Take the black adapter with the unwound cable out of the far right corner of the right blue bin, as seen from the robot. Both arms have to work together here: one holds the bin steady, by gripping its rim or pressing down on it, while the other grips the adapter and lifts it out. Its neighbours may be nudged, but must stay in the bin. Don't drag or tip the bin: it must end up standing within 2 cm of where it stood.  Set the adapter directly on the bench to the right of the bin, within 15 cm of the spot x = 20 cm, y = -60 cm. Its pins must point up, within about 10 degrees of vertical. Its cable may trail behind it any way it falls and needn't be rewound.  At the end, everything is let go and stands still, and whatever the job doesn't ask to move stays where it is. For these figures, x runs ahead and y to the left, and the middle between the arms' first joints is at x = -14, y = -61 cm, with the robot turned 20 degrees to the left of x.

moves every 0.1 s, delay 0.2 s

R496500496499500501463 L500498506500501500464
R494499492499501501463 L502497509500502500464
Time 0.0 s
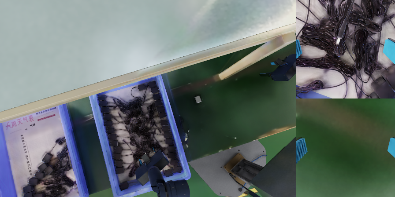C583 R669745321478596520572502569092e729724305 L498743203483595525576496565091e519724143

R493499490499501501481e502494507 L502495511501502500482
R493500491499500502500e507491510 L502496511e487491500
R494500492499500501500 L502496510500501501500e485489498
R493499491499501501500 L501497507
R492499490498500502500e500494507 L502498506500502500500
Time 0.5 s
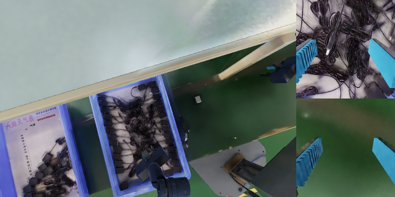C583 R665745317476595518573505568057e728722307 L498741209483595527577496563057e516721146

R492499490e504492510 L502498506
R493499492499501501500 L502498506e489491498
R492499491499501502500 L502499506500501500500e486489495
R492499490499500502500 L501499505500502501500
R492500490498500502500e499494507 L501498506
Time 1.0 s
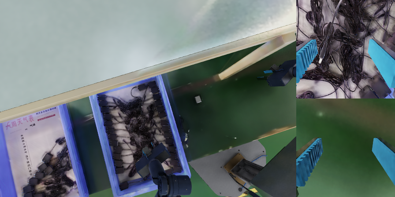C583 R661744311474595515574510567056e726721309 L499739214483594528578495562057e512717147

R493500492e502492509 L501498505499501500500
R494499493499501501500 L502499505500502500500e492492499
R491499492 L502500506e491492497
R490500491499500502500 L501500506
R491499491498500502500e498497504 L501500507500501501500
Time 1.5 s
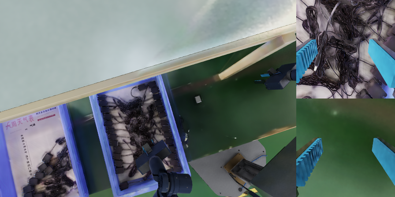C583 R656744306471595512575514565056e723720311 L499737218483594530580496560057e509714148

R491499491498501502500e497495506 L501500507
R491499493 L502499506500502500500e494493501
R491500492499500501500 L502499506e493492500
R492500493498501502500 L501500504
R492499494 L501501505499501500500
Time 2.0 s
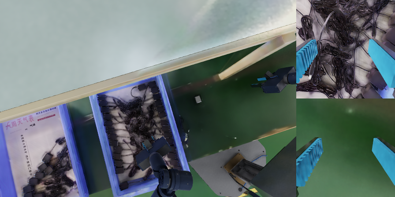C583 R650743301468594509574519564056e719719311 L499736222483593531581496558057e507711149

R490500493499500502500e494498502 L502502506500502500500
R488500493498500502500e496498502 L502501507
R489499494498501502500 L502501507
R489499493 L502501507500501501500
R489500493499501502500 L501501507
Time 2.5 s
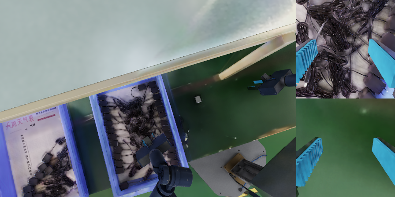C583 R645743297465593507575524562056e716719311 L500736227483593532582495557057e507710151

R489500494498501502500 L501501506500502500500
R492500495 L502501505
R491499495499500502500 L502502505
R489500495498501502500 L501503506500501500500
R488500495498501502500 L501503507
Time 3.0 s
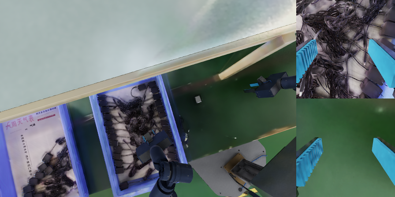C583 R639743293462592504575528561056e711720309 L500735231483593533583496555057e507709154

R488500495498501502500 L502502507499501500500
R488500495 L502502507500502501500
R488500495499500502500 L502502507
R488500495498501503500 L502502506
R490500496 L501502505500501500500
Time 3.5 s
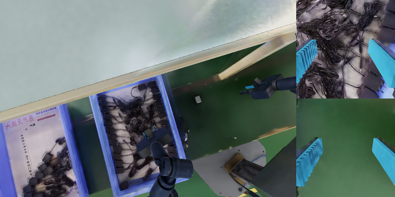C583 R632743290459591502575532558056e707721308 L500735236482592535585496553057e507708157

R489500496499500501500e492505491 L501502506
R488500495498500502500e493506490 L502503506499502500500
R488500494498501502500 L502502507
R488500495499501502500 L501502507500501500500
R488500496498501502500 L502502507
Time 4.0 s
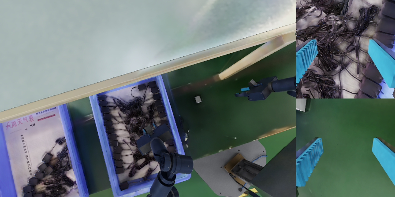C583 R625742287456590499574537556056e703723305 L500736240483592536586496551057e508707159

R488500496498501502500 L502503506500501500500
R488500495499501502500 L501503506500502501500
R490500496499501502500 L501503505
R490500496498501502500 L502502506
R488500495 L502502507500501500500
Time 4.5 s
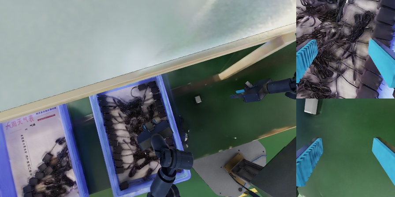C583 R619742284453588497574541553056e700723303 L501736245483591537587496549057e508707161

R488500495498501502500 L502502507
R488500495498501503500e496505490 L502503506500502500500
R488499496e494504491 L502502507
R488500495498500502500 L501502507
R488500496498501502500 L501502507500501500500
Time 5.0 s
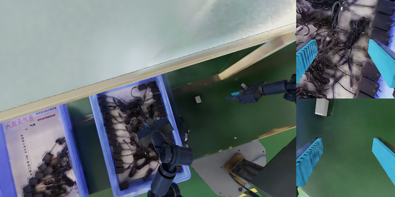C583 R612742281450586494573546550056e697724300 L501736249483591539588496548057e509706164

R490500496499501501500 L502503505
R489500496499501502500 L502503505500501500500
R488500496498501502500 L502503507500502501500
R488500495498501502500 L502502507
R488500495498501502500 L501502507
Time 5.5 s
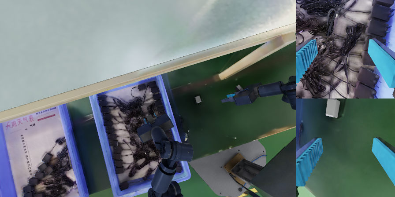C583 R605742278447584492572550548056e694725297 L502736254483590540589496546057e509705166

R488500495498501502500 L501503507500501500500
R488500496 L502503506
R489501496499500502500 L502502506500502500500
R490501496498501502500 L501502506
R489499497499501502500 L501503506
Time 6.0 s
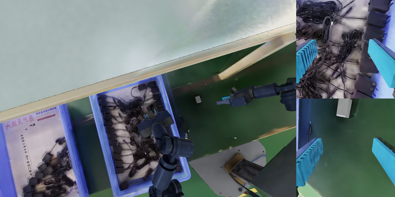C583 R599742275444582490571554545056e691725295 L502736259483590541590497544057e510704169

R489500495499501502500 L502503506500501500500
R488500495498501502500 L502502507
R488500495 L502502507500501500500
R488500496499501502500 L502502507500502501500
R488500496498501502500 L501503506
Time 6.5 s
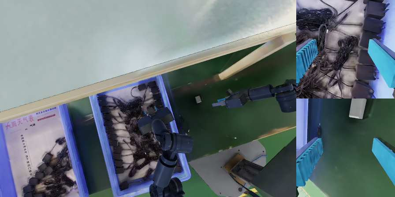C583 R592742272441580488570558542056e689725293 L502736263483589542590497542057e511702171

R488501495498501502500 L501503506
R490500496 L502503506500501500500
R490500497499500502500 L502503506
R488500496498501502500 L501503506500501500500
R488500495498501502500 L502502507500502500500
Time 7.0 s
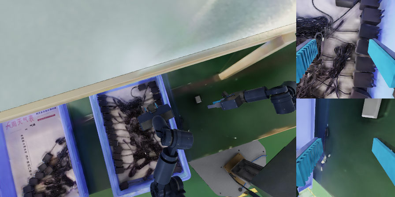C583 R585742269438577486569562538056e686725290 L503736268483588544591497541057e512701173

R488500495499501502500 L502502507
R488501496499501502500 L502503507500501500500
R488500496498500502500 L502503507
R488500496498501502500 L501503507500501500500
R490500496 L501502506
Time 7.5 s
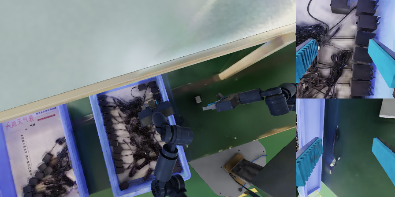C583 R578742266435575484567566535056e683725288 L503737272484588545592497539057e513700176

R490500496499501502500 L502502505500501501500
R488500496498501502500 L502503506500502501500
R488501496498501502500 L502503507
R488500496 L501502507
R488500496499500502500 L502503507500501500500
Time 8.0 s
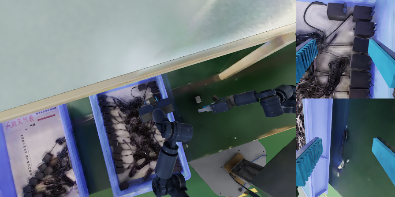C583 R572741263433572482565569531056e681724285 L503737277483587546593498537057e514698178

R488501495498501502500 L502503507500502500500
R488500495498501502500 L502503507
R490500496 L502502506500501500500
R490501497499501502500 L502502505
R488500496e497501491 L501503506500501500500
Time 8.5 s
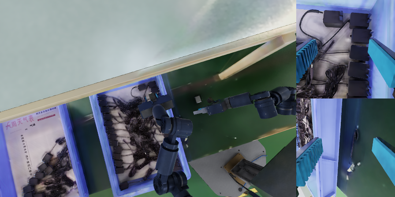C583 R565741260430569481563572528056e678724283 L503737282484587547594498535057e515696181

R488500495498501502500 L501503507
R488500495498501502500 L502503507500501500500
R489501496499501502500 L502503507500502500500
R488500495499501502500 L502503507
R488500495498501502500 L502503506500501500500
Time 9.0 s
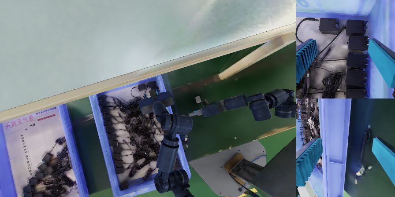C583 R559741257427566480561575524056e676723279 L504737286484586549594499533057e517695183

R490500496 L502502506
R491501497499500501500e497496504 L501503505500501500500
R491500497499500502500e497496505 L502503505
R492500498 L502503504
R493501498499501501500 L501502503500501500500
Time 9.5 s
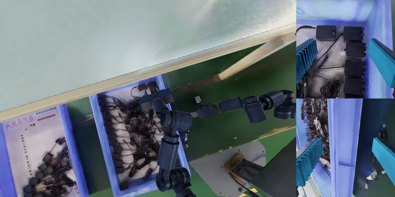C583 R552741254425563478559578521056e673722278 L504737290485585550595499531057e518693186

R494500498 L501503503
R495500499 L501503502
R495501499500500501500e499497506 L502502502499501500500
R495501499499501502500e500498507 L502503502
R496501500 L501503502
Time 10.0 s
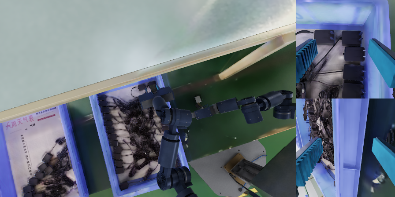C583 R549741253424561478558579519056e671721278 L504737293485585551595499530057e519692187

R497501500 L501503501
R497500500 L501503500500500500500
R497500499 L501503500
R497501499500500501500 L501503500
R498501500e500498506 L501503500
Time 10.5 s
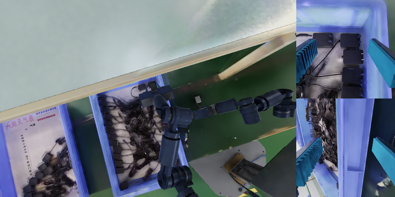C583 R546741252423560478557580518056e671719279 L505737294485585551596499529057e519691188

R498501500e500497508 L502503500499501500500
R498500501 L501503500
R499500500500500501500 L501503500
R499501500 L501503499
R498501501 L501502499
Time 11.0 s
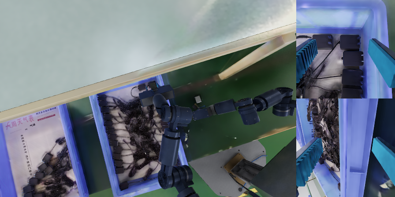C583 R545741251422559478556581517056e670718281 L505737295485585551596500529057e520690189

R498501501 L501503500
R498500500500500500500 L501503500
R499500500e500497507 L501502501
R499501500500500501500e500497507 L501501501500501500500
R498501501
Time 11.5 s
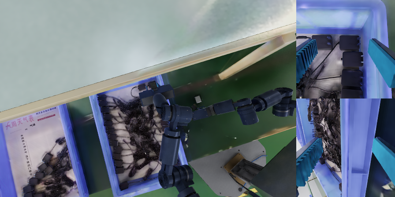C583 R544741251422559478556581516056e669718280 L505738296485585551596500529057e520690190

L500502500
L500502499
L501502499
hold
hold
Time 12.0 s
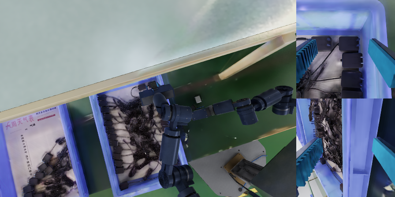C583 R543741251422558477556581516056e669717282 L505737296485585551596500528057e520689190

R496504499500501500488 L502506501
R492507498500501500488 L503512502498500499500
R491507497 L504513503497500499500
R492507497 L504511503497500499500
R495505498 L503506502
R495504499e496494505 L502506502
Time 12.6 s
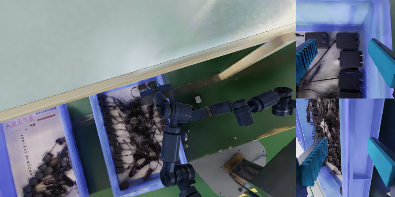C583 R540744250422558478556581515045e667716280 L506743297486587548596500528057e522689191

R494505498e495493506 L501509503
R494506499 L501510503499500500500
R494505499 L500509502
R495504498 L500507502
R495504498 L501506502
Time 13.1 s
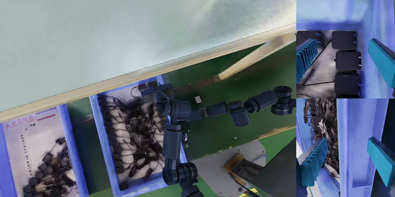C583 R537747249422558478556581516045e665714281 L507747298487587547596499528057e524688193

R496503499 L501505502
R497502499e497495506 L500505501
R497502499e497494506 L500505501
R497502500 L500505501
R497502499 L500504502
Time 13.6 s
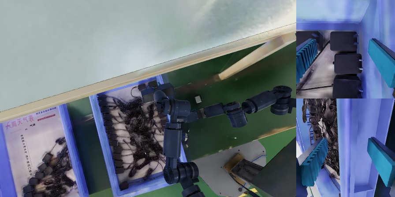C583 R535748248422558478556582516045e663712281 L507749299487587547596499528057e526688194

R497502499 L500504502
R498502499 L500503501
R498502499 L500503501
R498502499e497494506 L500503501
R498501500e497494507 L500503501
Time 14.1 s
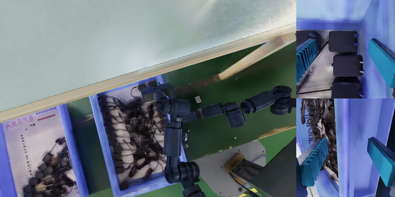C583 R533750248422558478556581516045e662711280 L507752300487587547596499528057e526688195

R498501501 L500502500
L500502500
R499501500 L500503501
R498502500 L500503501
R498501499 L500502501
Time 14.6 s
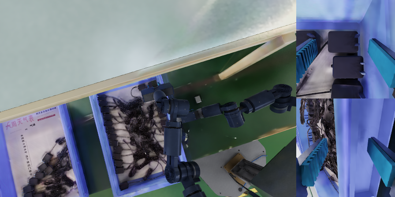C583 R532750248422558478556581516045e661710282 L507753300487587547596499528057e527688195

R498501499e497495505 L500502501
R498501499e497494506 L500502501
R499501501 L501502500
R499501500 L501503500
L500502501
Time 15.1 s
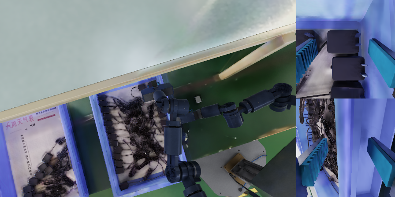C583 R531751247422558478556582516045e660708282 L507754301487588547596500527057e528687196

R499501500500500500460
R500501500500499500460
R500500500500499500475
R500500500500500500479
R500500500500500500479
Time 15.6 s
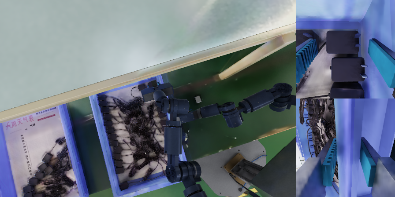C583 R531751247422558477556582516022e659707282 L507755301487588547596500528057e528687196

R500500500500500500479
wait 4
L499503502
L498505503
L499505503
L499504503
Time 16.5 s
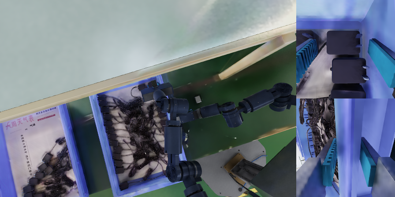C583 R531751247422558477556582516022e659707282 L506756301487588546596500527057e528687196

L499504503e505492505
L500504502
L500504501
L500503501
L500503501
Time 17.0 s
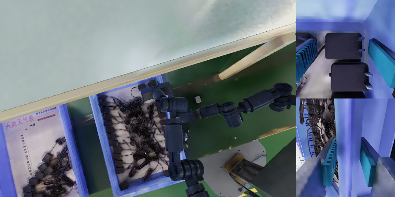C583 R531751247422558477556582516022e659707282 L506758302487587547596500528057e530684198

L500503501e504493505
L500503501e504493505
L500502501e505493505
L500501501e505494504
L500501501e505494504
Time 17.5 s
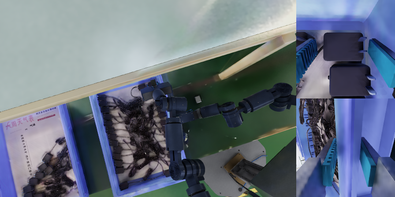C583 R531751247422558477556582516022e659707282 L506760303487588547596500528057e531683199

L500502501e505494504
L499502501e505493505
L500502501e505493505
L500502500
L500502500
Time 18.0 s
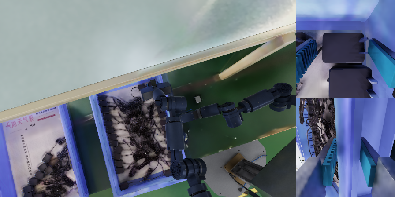C583 R531751247422558477556582516022e659707282 L506761303487588547596500528057e532682200

L500502501e507490506
L500502501e509488507
L499501501e509489507
L500501500e508489506
L501500500499500500460e507491505
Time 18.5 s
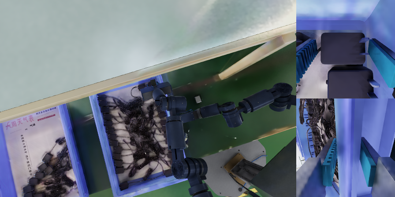C583 R531751247422558477556582516022e659707282 L506763303487588547596500527057e533680201

L499501500499500500460e510492506
L501499502500500500460
L500499501500500500460
L500500500500500500460
hold
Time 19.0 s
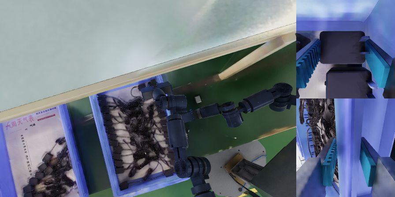C583 R531751247422558477556582516022e659707282 L506763304487588546596500527045e536677203

hold
hold
hold
hold
hold
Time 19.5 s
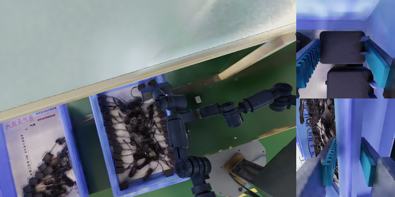C583 R531751247422558477556582516022e659707282 L506763304487588546596500528045e536677203

L500494500
L500488500
L500488500
L498490498e487510492
L499490497
L499487498
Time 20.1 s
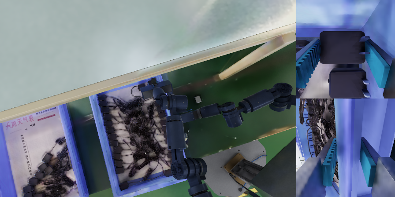C583 R531751247422558477556582516022e659707282 L506757304487587547596500527045e532679201

L499487498
L499491499
L500491498
L500488496
L500488496
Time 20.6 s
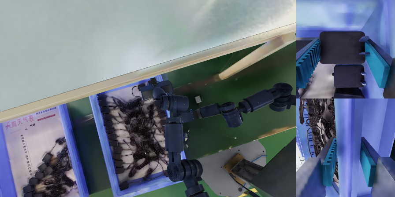C583 R531751247422558477556582516022e659707282 L506751303487588547596500527045e528680199

L500488496
L500487496
L500487496
L500487496
L500491497
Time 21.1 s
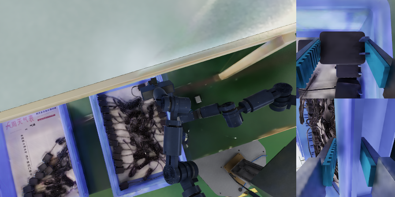C583 R531751247422558477556582516022e659707282 L506744302487587547596500527045e525681197

L500491497e502503500
L500489497e501503499
L501488496
L501487496
L501487496
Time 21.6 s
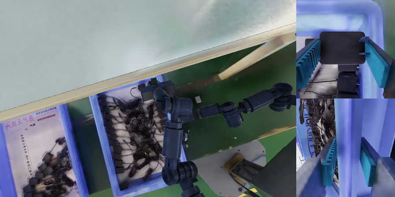C583 R531751247422558477556582516022e659707282 L506738300487588546596500527045e523681195

L501487496
L500487496
L500491497
L502492497
L504489496e503503501
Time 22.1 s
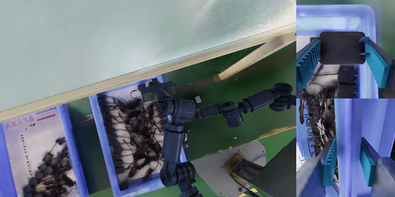C583 R531751247422558477556582516022e659707282 L507732298487588546596500527045e522680195

L504488496e504503501
L506489496
L505488496
L505488496
L504490497
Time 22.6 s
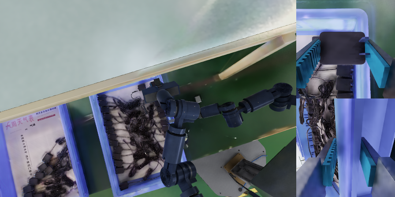C583 R531751247422558477556582516022e659707282 L509725296487587547596500527045e522680195

L506492497
L509492497
L509492497
L509491496e507504503
L510491496e508505504
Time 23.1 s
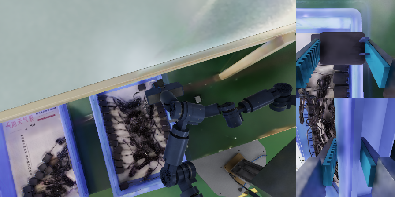C583 R531751247422558477556582516022e659707282 L513720294487588546596500527045e522680195

L510491497
L509492497
L510493497
L511493497
L511493497
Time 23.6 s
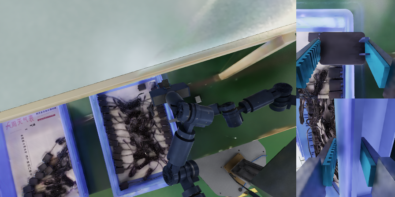C583 R531751247422558477556582516022e659707282 L518715292487587547596500527045e524680196

L511493497
L511493497
L511493497e509503504
L511493497e509503504
L508495498
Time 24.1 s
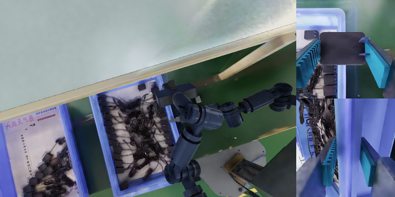C583 R531751247422558477556582516022e659707282 L524711291487587547596500527045e526680197

L508495498
L510494497
L511493497
L511493497
L511493497
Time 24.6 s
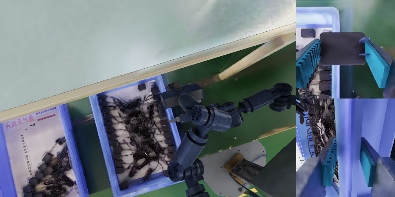C583 R531751247422558477556582516022e659707282 L530708289487588546596500527045e529681199

L511493497
L511492497
L508494498
L503498499
hold
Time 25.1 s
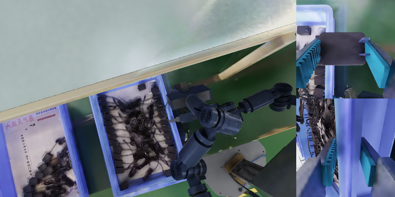C583 R531751247422558477556582516022e659707282 L536704287487588546596500527045e532680200

hold
hold
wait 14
R500500500500500500534 L505500498500501500490
R500500500500500500534 L511500497500502500490
R505497502500500500522 L511500497
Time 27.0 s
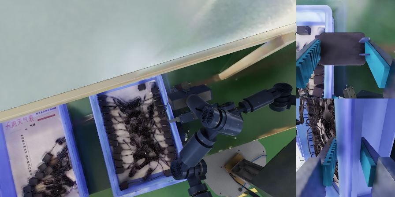C583 R531751247422558477556582516027e660707283 L537703287487588546596500527045e532680201

R509493503 L510501497500502500490
R510492504 L510501497
R506496502 L506500499
R507497503 L504500499500501500490
R511495504e506500513 L505500499500502500490
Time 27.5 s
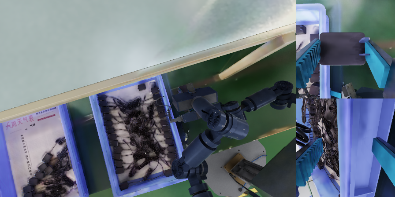C583 R534749248422558478556581516055e662709286 L542703286488587547597500524045e533681201

R512495505501500499500e506500513 L506500499e496497499
R512495505 L506500498e496497499
R512495505 L505500498500501500490
R511495505501500499500 L505500499
R512495504 L505500498500502500490
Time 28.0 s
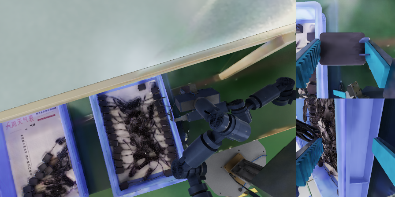C583 R540746250422559478556581517055e665710290 L545704285489588547597500522045e533681201

R508496503 L504500499
R508499505501499499500 L505500499
R511500505502499498500 L507500498500501500490
R513500506502499498500 L508500498
R513499506502499498500 L508500498500502500490
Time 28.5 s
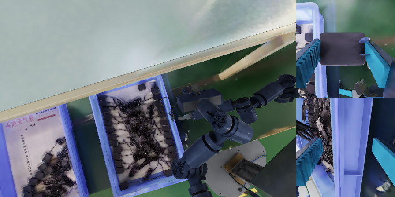C583 R546745252424561478558579519055e669711294 L547703284490587548598500520045e533681201

R513500506502500498500 L508501497
R513500506502499498500 L508501497500501500490
R513500506502499498500 L508500498500502500490
R510500505 L506500499
R510500504502499499500 L508501498499502500490
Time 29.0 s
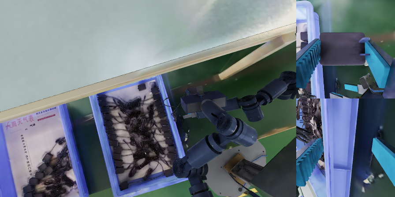C583 R553744255426564479560576523055e672711298 L551703283491587548598500518045e535682201

R512500505502499498500 L511502496
R512499506502500498500 L512502496500502500490
R512500506502499498500 L512503497500503500490
R513500506502499498500 L512503497
R513500506502499498500e507504502 L512502496500502499490
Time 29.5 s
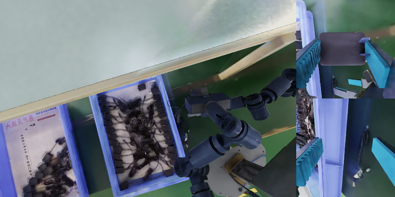C583 R559744257429567481562574526055e675710302 L557704282493588548599500514045e536683202

R513500505502499498500e506504501 L512502496500503500490
R510500504 L510502497
R510500505502500499500 L509504498500502500490
R512500505502499498500 L509506497
R513500505502499498500 L510507496500501500490
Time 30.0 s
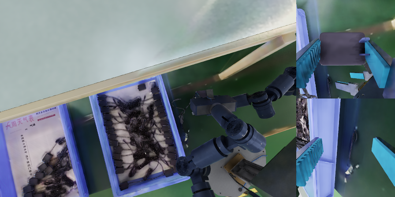C583 R565744260431570482564571530055e678711304 L563705280495588548600500510045e538685202

R513500505502499498500 L510507497500502500490
R513500506502499498500 L509506497
R513500506502499498500 L510506497500502500490
R512499506502499498500 L510507497
R510500505 L508505497500502500490
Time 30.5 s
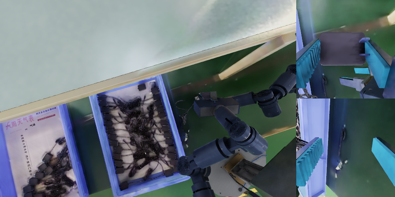C583 R573744263434573483566567533055e681711307 L568709278496588548600500507045e540688201

R510500504502500499500 L507507497
R512500505503499498500 L507510497
R513500505502499498500 L508510497500501500490
R513500506502500498500 L508510497500502500490
R513500506502499498500 L508510497
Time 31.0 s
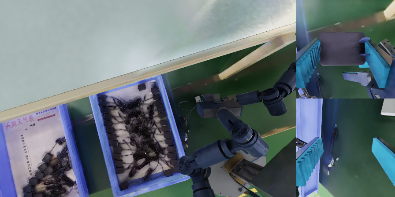C583 R579744265437576485568564537055e683710310 L573713276498588548600500504045e542691201

R513499506502499498500 L508510497500501500490
R513499506502499498500 L507510497500502500490e509513496
R510500504e504503500 L506509498e510513497
R510500504502500498500e504503499 L507509498
R512500505502500498500 L507510497500501500490
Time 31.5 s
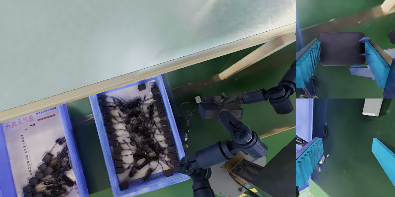C583 R586743268440579487569560540055e686709313 L576718275499588548600501501045e544696199

R512500505502499498500 L507511497
R513500506502499498500 L507512497500501499490
R513499506502499498500 L507512497e510514494
R513500506502499498500 L507512497500502500490e513514495
R513500505502499498500 L508511497
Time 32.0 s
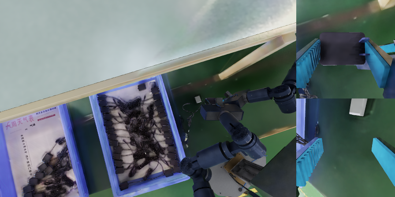C583 R592744271443581489571556543055e689709314 L580724273500588548600500500045e546701197

R510500504 L506509498
R510499505502499499500 L506509498
R512499506502499498500 L507511497500501500490e511511494
R512500505502499498500 L507512497e513513493
R513500505502499498500e505503500 L507512497500501500490
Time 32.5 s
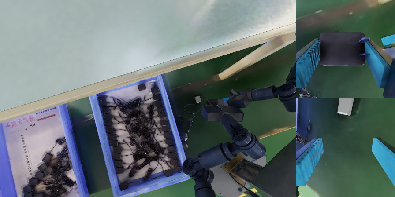C583 R599743273446584491572552546055e692708316 L584730272501587548600500498045e550706194

R513500506502500498500e506503500 L507511497
R513500505502500498500 L507511497500502500490
R513500505502499498500 L507512497
R510500505 L506510498
R510499505502499499500 L506510498
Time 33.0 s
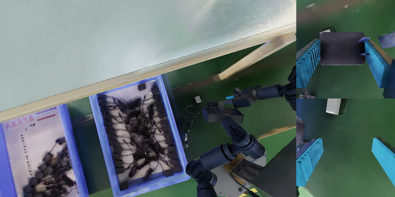C583 R606743276449586494573547549055e695708317 L587736270502587549600500495045e555712191

R512500505503499498500 L506511499500501500490
R513500505502499498500 L506512499
R513500506502499498500e506503499 L506512498
R513500506e505504498 L506512498
R513500505502500498500 L506512499499501499490
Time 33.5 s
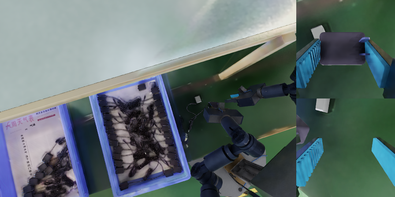C583 R612743279452588496574543552055e698707319 L590742270502587549600500494045e561718187

R513500506502499498500 L506512499
R510499504501499498500 L505510499
R510500504502499498500 L504510499e511507492
R512500505502499499500e505504498 L504512500
R513500506502500498500e506505498 L505513500
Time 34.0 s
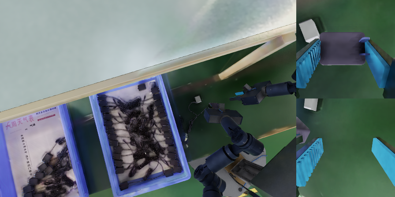C583 R619743281455589498575539554055e701707320 L593748269503588548600500493045e566721183

R513500505502499498500 L504513500
R513499505502499498500 L504513500
R513500506502500498500 L505513501
R512500505502499498500 L504513500
R510499504e504505497 L503511500e510505492
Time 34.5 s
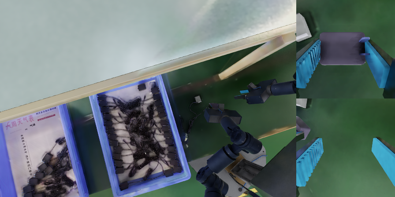C583 R626743284458591501575534557055e703708320 L595755269503588548600499494045e569724179

R510499505502499499500e504506496 L503507500e511504493
R512500504502499498500 L503505500
R513500505502499498500 L502505500
R513500506502499498500 L501505500
R513500506502500498500 L502505501
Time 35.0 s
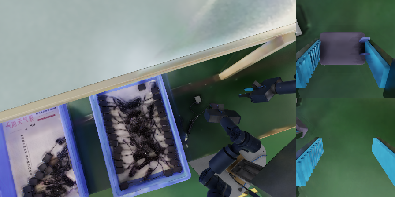C583 R632742287461592504575529559055e706709320 L597759270503588548600500493045e573726177

R513500505502500498500e504506496 L502506501e510503494
R512499505502499498500e504507495 L501505500e512503494
R510500503 L502504500
R509500504501499499500 L501503500
R509500504502499498500
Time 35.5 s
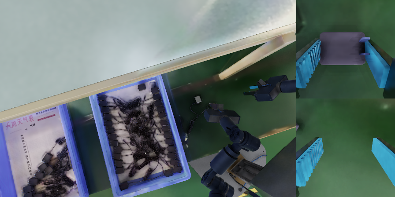C583 R639742290464593507575524561055e709710320 L598762270503588548600500493045e576727175

R509500504e501505496 L501501500
R508500503501500499500e503507494 L501502500
R507500502 Le507501497
R506500502501499499500 Le508501497
R506500503 L501501500
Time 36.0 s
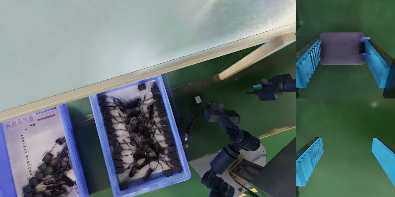C583 R643742291467594508575521563055e711711319 L598763270503588548600500493045e576727175

R505500503
R504500502501500499500e500504497
R504500501e498504496
R504500501 L500501500
R504500502
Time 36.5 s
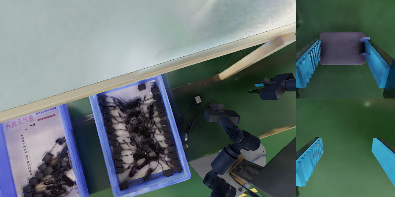C583 R646742293468594509575519564055e713711319 L598763270503588548600500493045e578727174

R503500501501500499500
R502500501 L500501500
R502499501
R502499501 Le505501497
R502500501 L501501500e506501497
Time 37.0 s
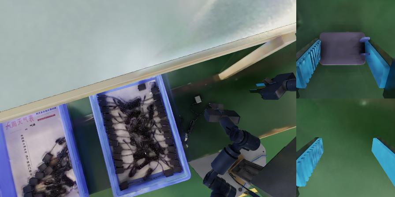C583 R648742293469594510575518564055e713712318 L598763270504588548600500493045e578727174

R503500501501499500500
R502500501
R502500501
R502500501
R502500501500500499500
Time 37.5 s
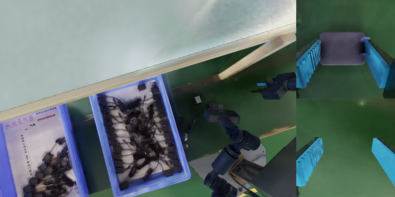C583 R649742294469594511574517565055e714711319 L598764270503588548600500493045e579727173

R502500501
R502500501 L500501500
hold
hold
hold
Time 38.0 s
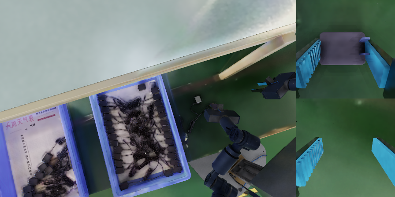C583 R650742294469595511575517564055e715711319 L598764270503588548600500493045e579727173

hold
hold
L500500500500501500521
L500500500500501500521
L500500500500500500515
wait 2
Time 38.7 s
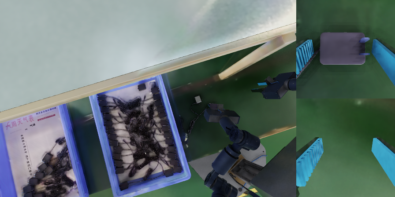C583 R650742294469595511575517565055e715711319 L598764270504588548600500493065e579727173

hold
L500494500
L500488500
L500486501
L499486501
L497487500
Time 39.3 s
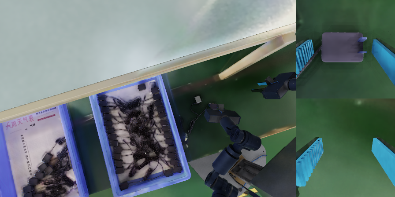C583 R650742294469595511575517565055e715711319 L598761269504588547600499493065e580727174

L497487501
L497487501
L497486501
L497488501e491497507
L495489501e488497507
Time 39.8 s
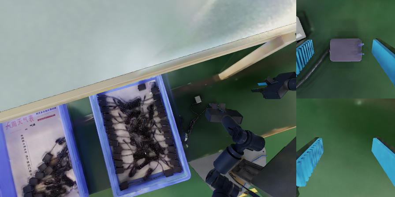C583 R650742294469595511575517565055e715711319 L597754270504588547600500493065e580724177

L492489501
L492489501
L493489501
L492489502e488496507
L492489502e485495508
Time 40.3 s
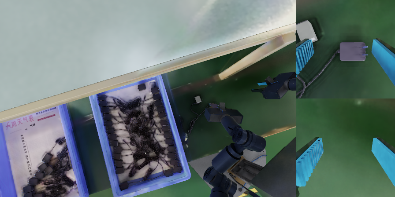C583 R650742294469595511575517565055e715711319 L594748270504588547600500493065e577722181

L495494501
hold
hold
hold
hold
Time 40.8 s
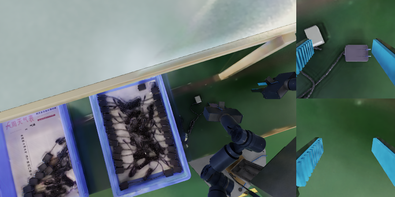C583 R650742294469595511575517565055e715711319 L591744271504588548600500492065e573720183

hold
hold
hold
hold
hold
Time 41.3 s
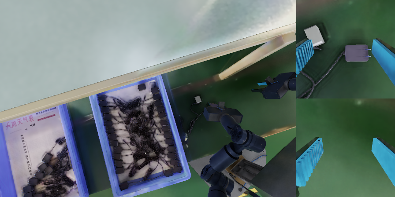C583 R650742294469595511575517565055e715711319 L591744271504588548600500492065e573720183

hold
hold
hold
hold
hold
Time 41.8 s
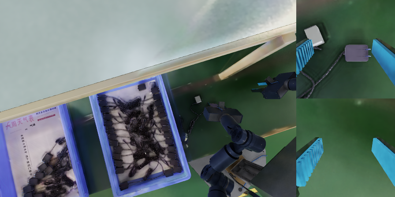C583 R650742294469595511575517565055e715711319 L591744271504588548600500492065e573720183

done
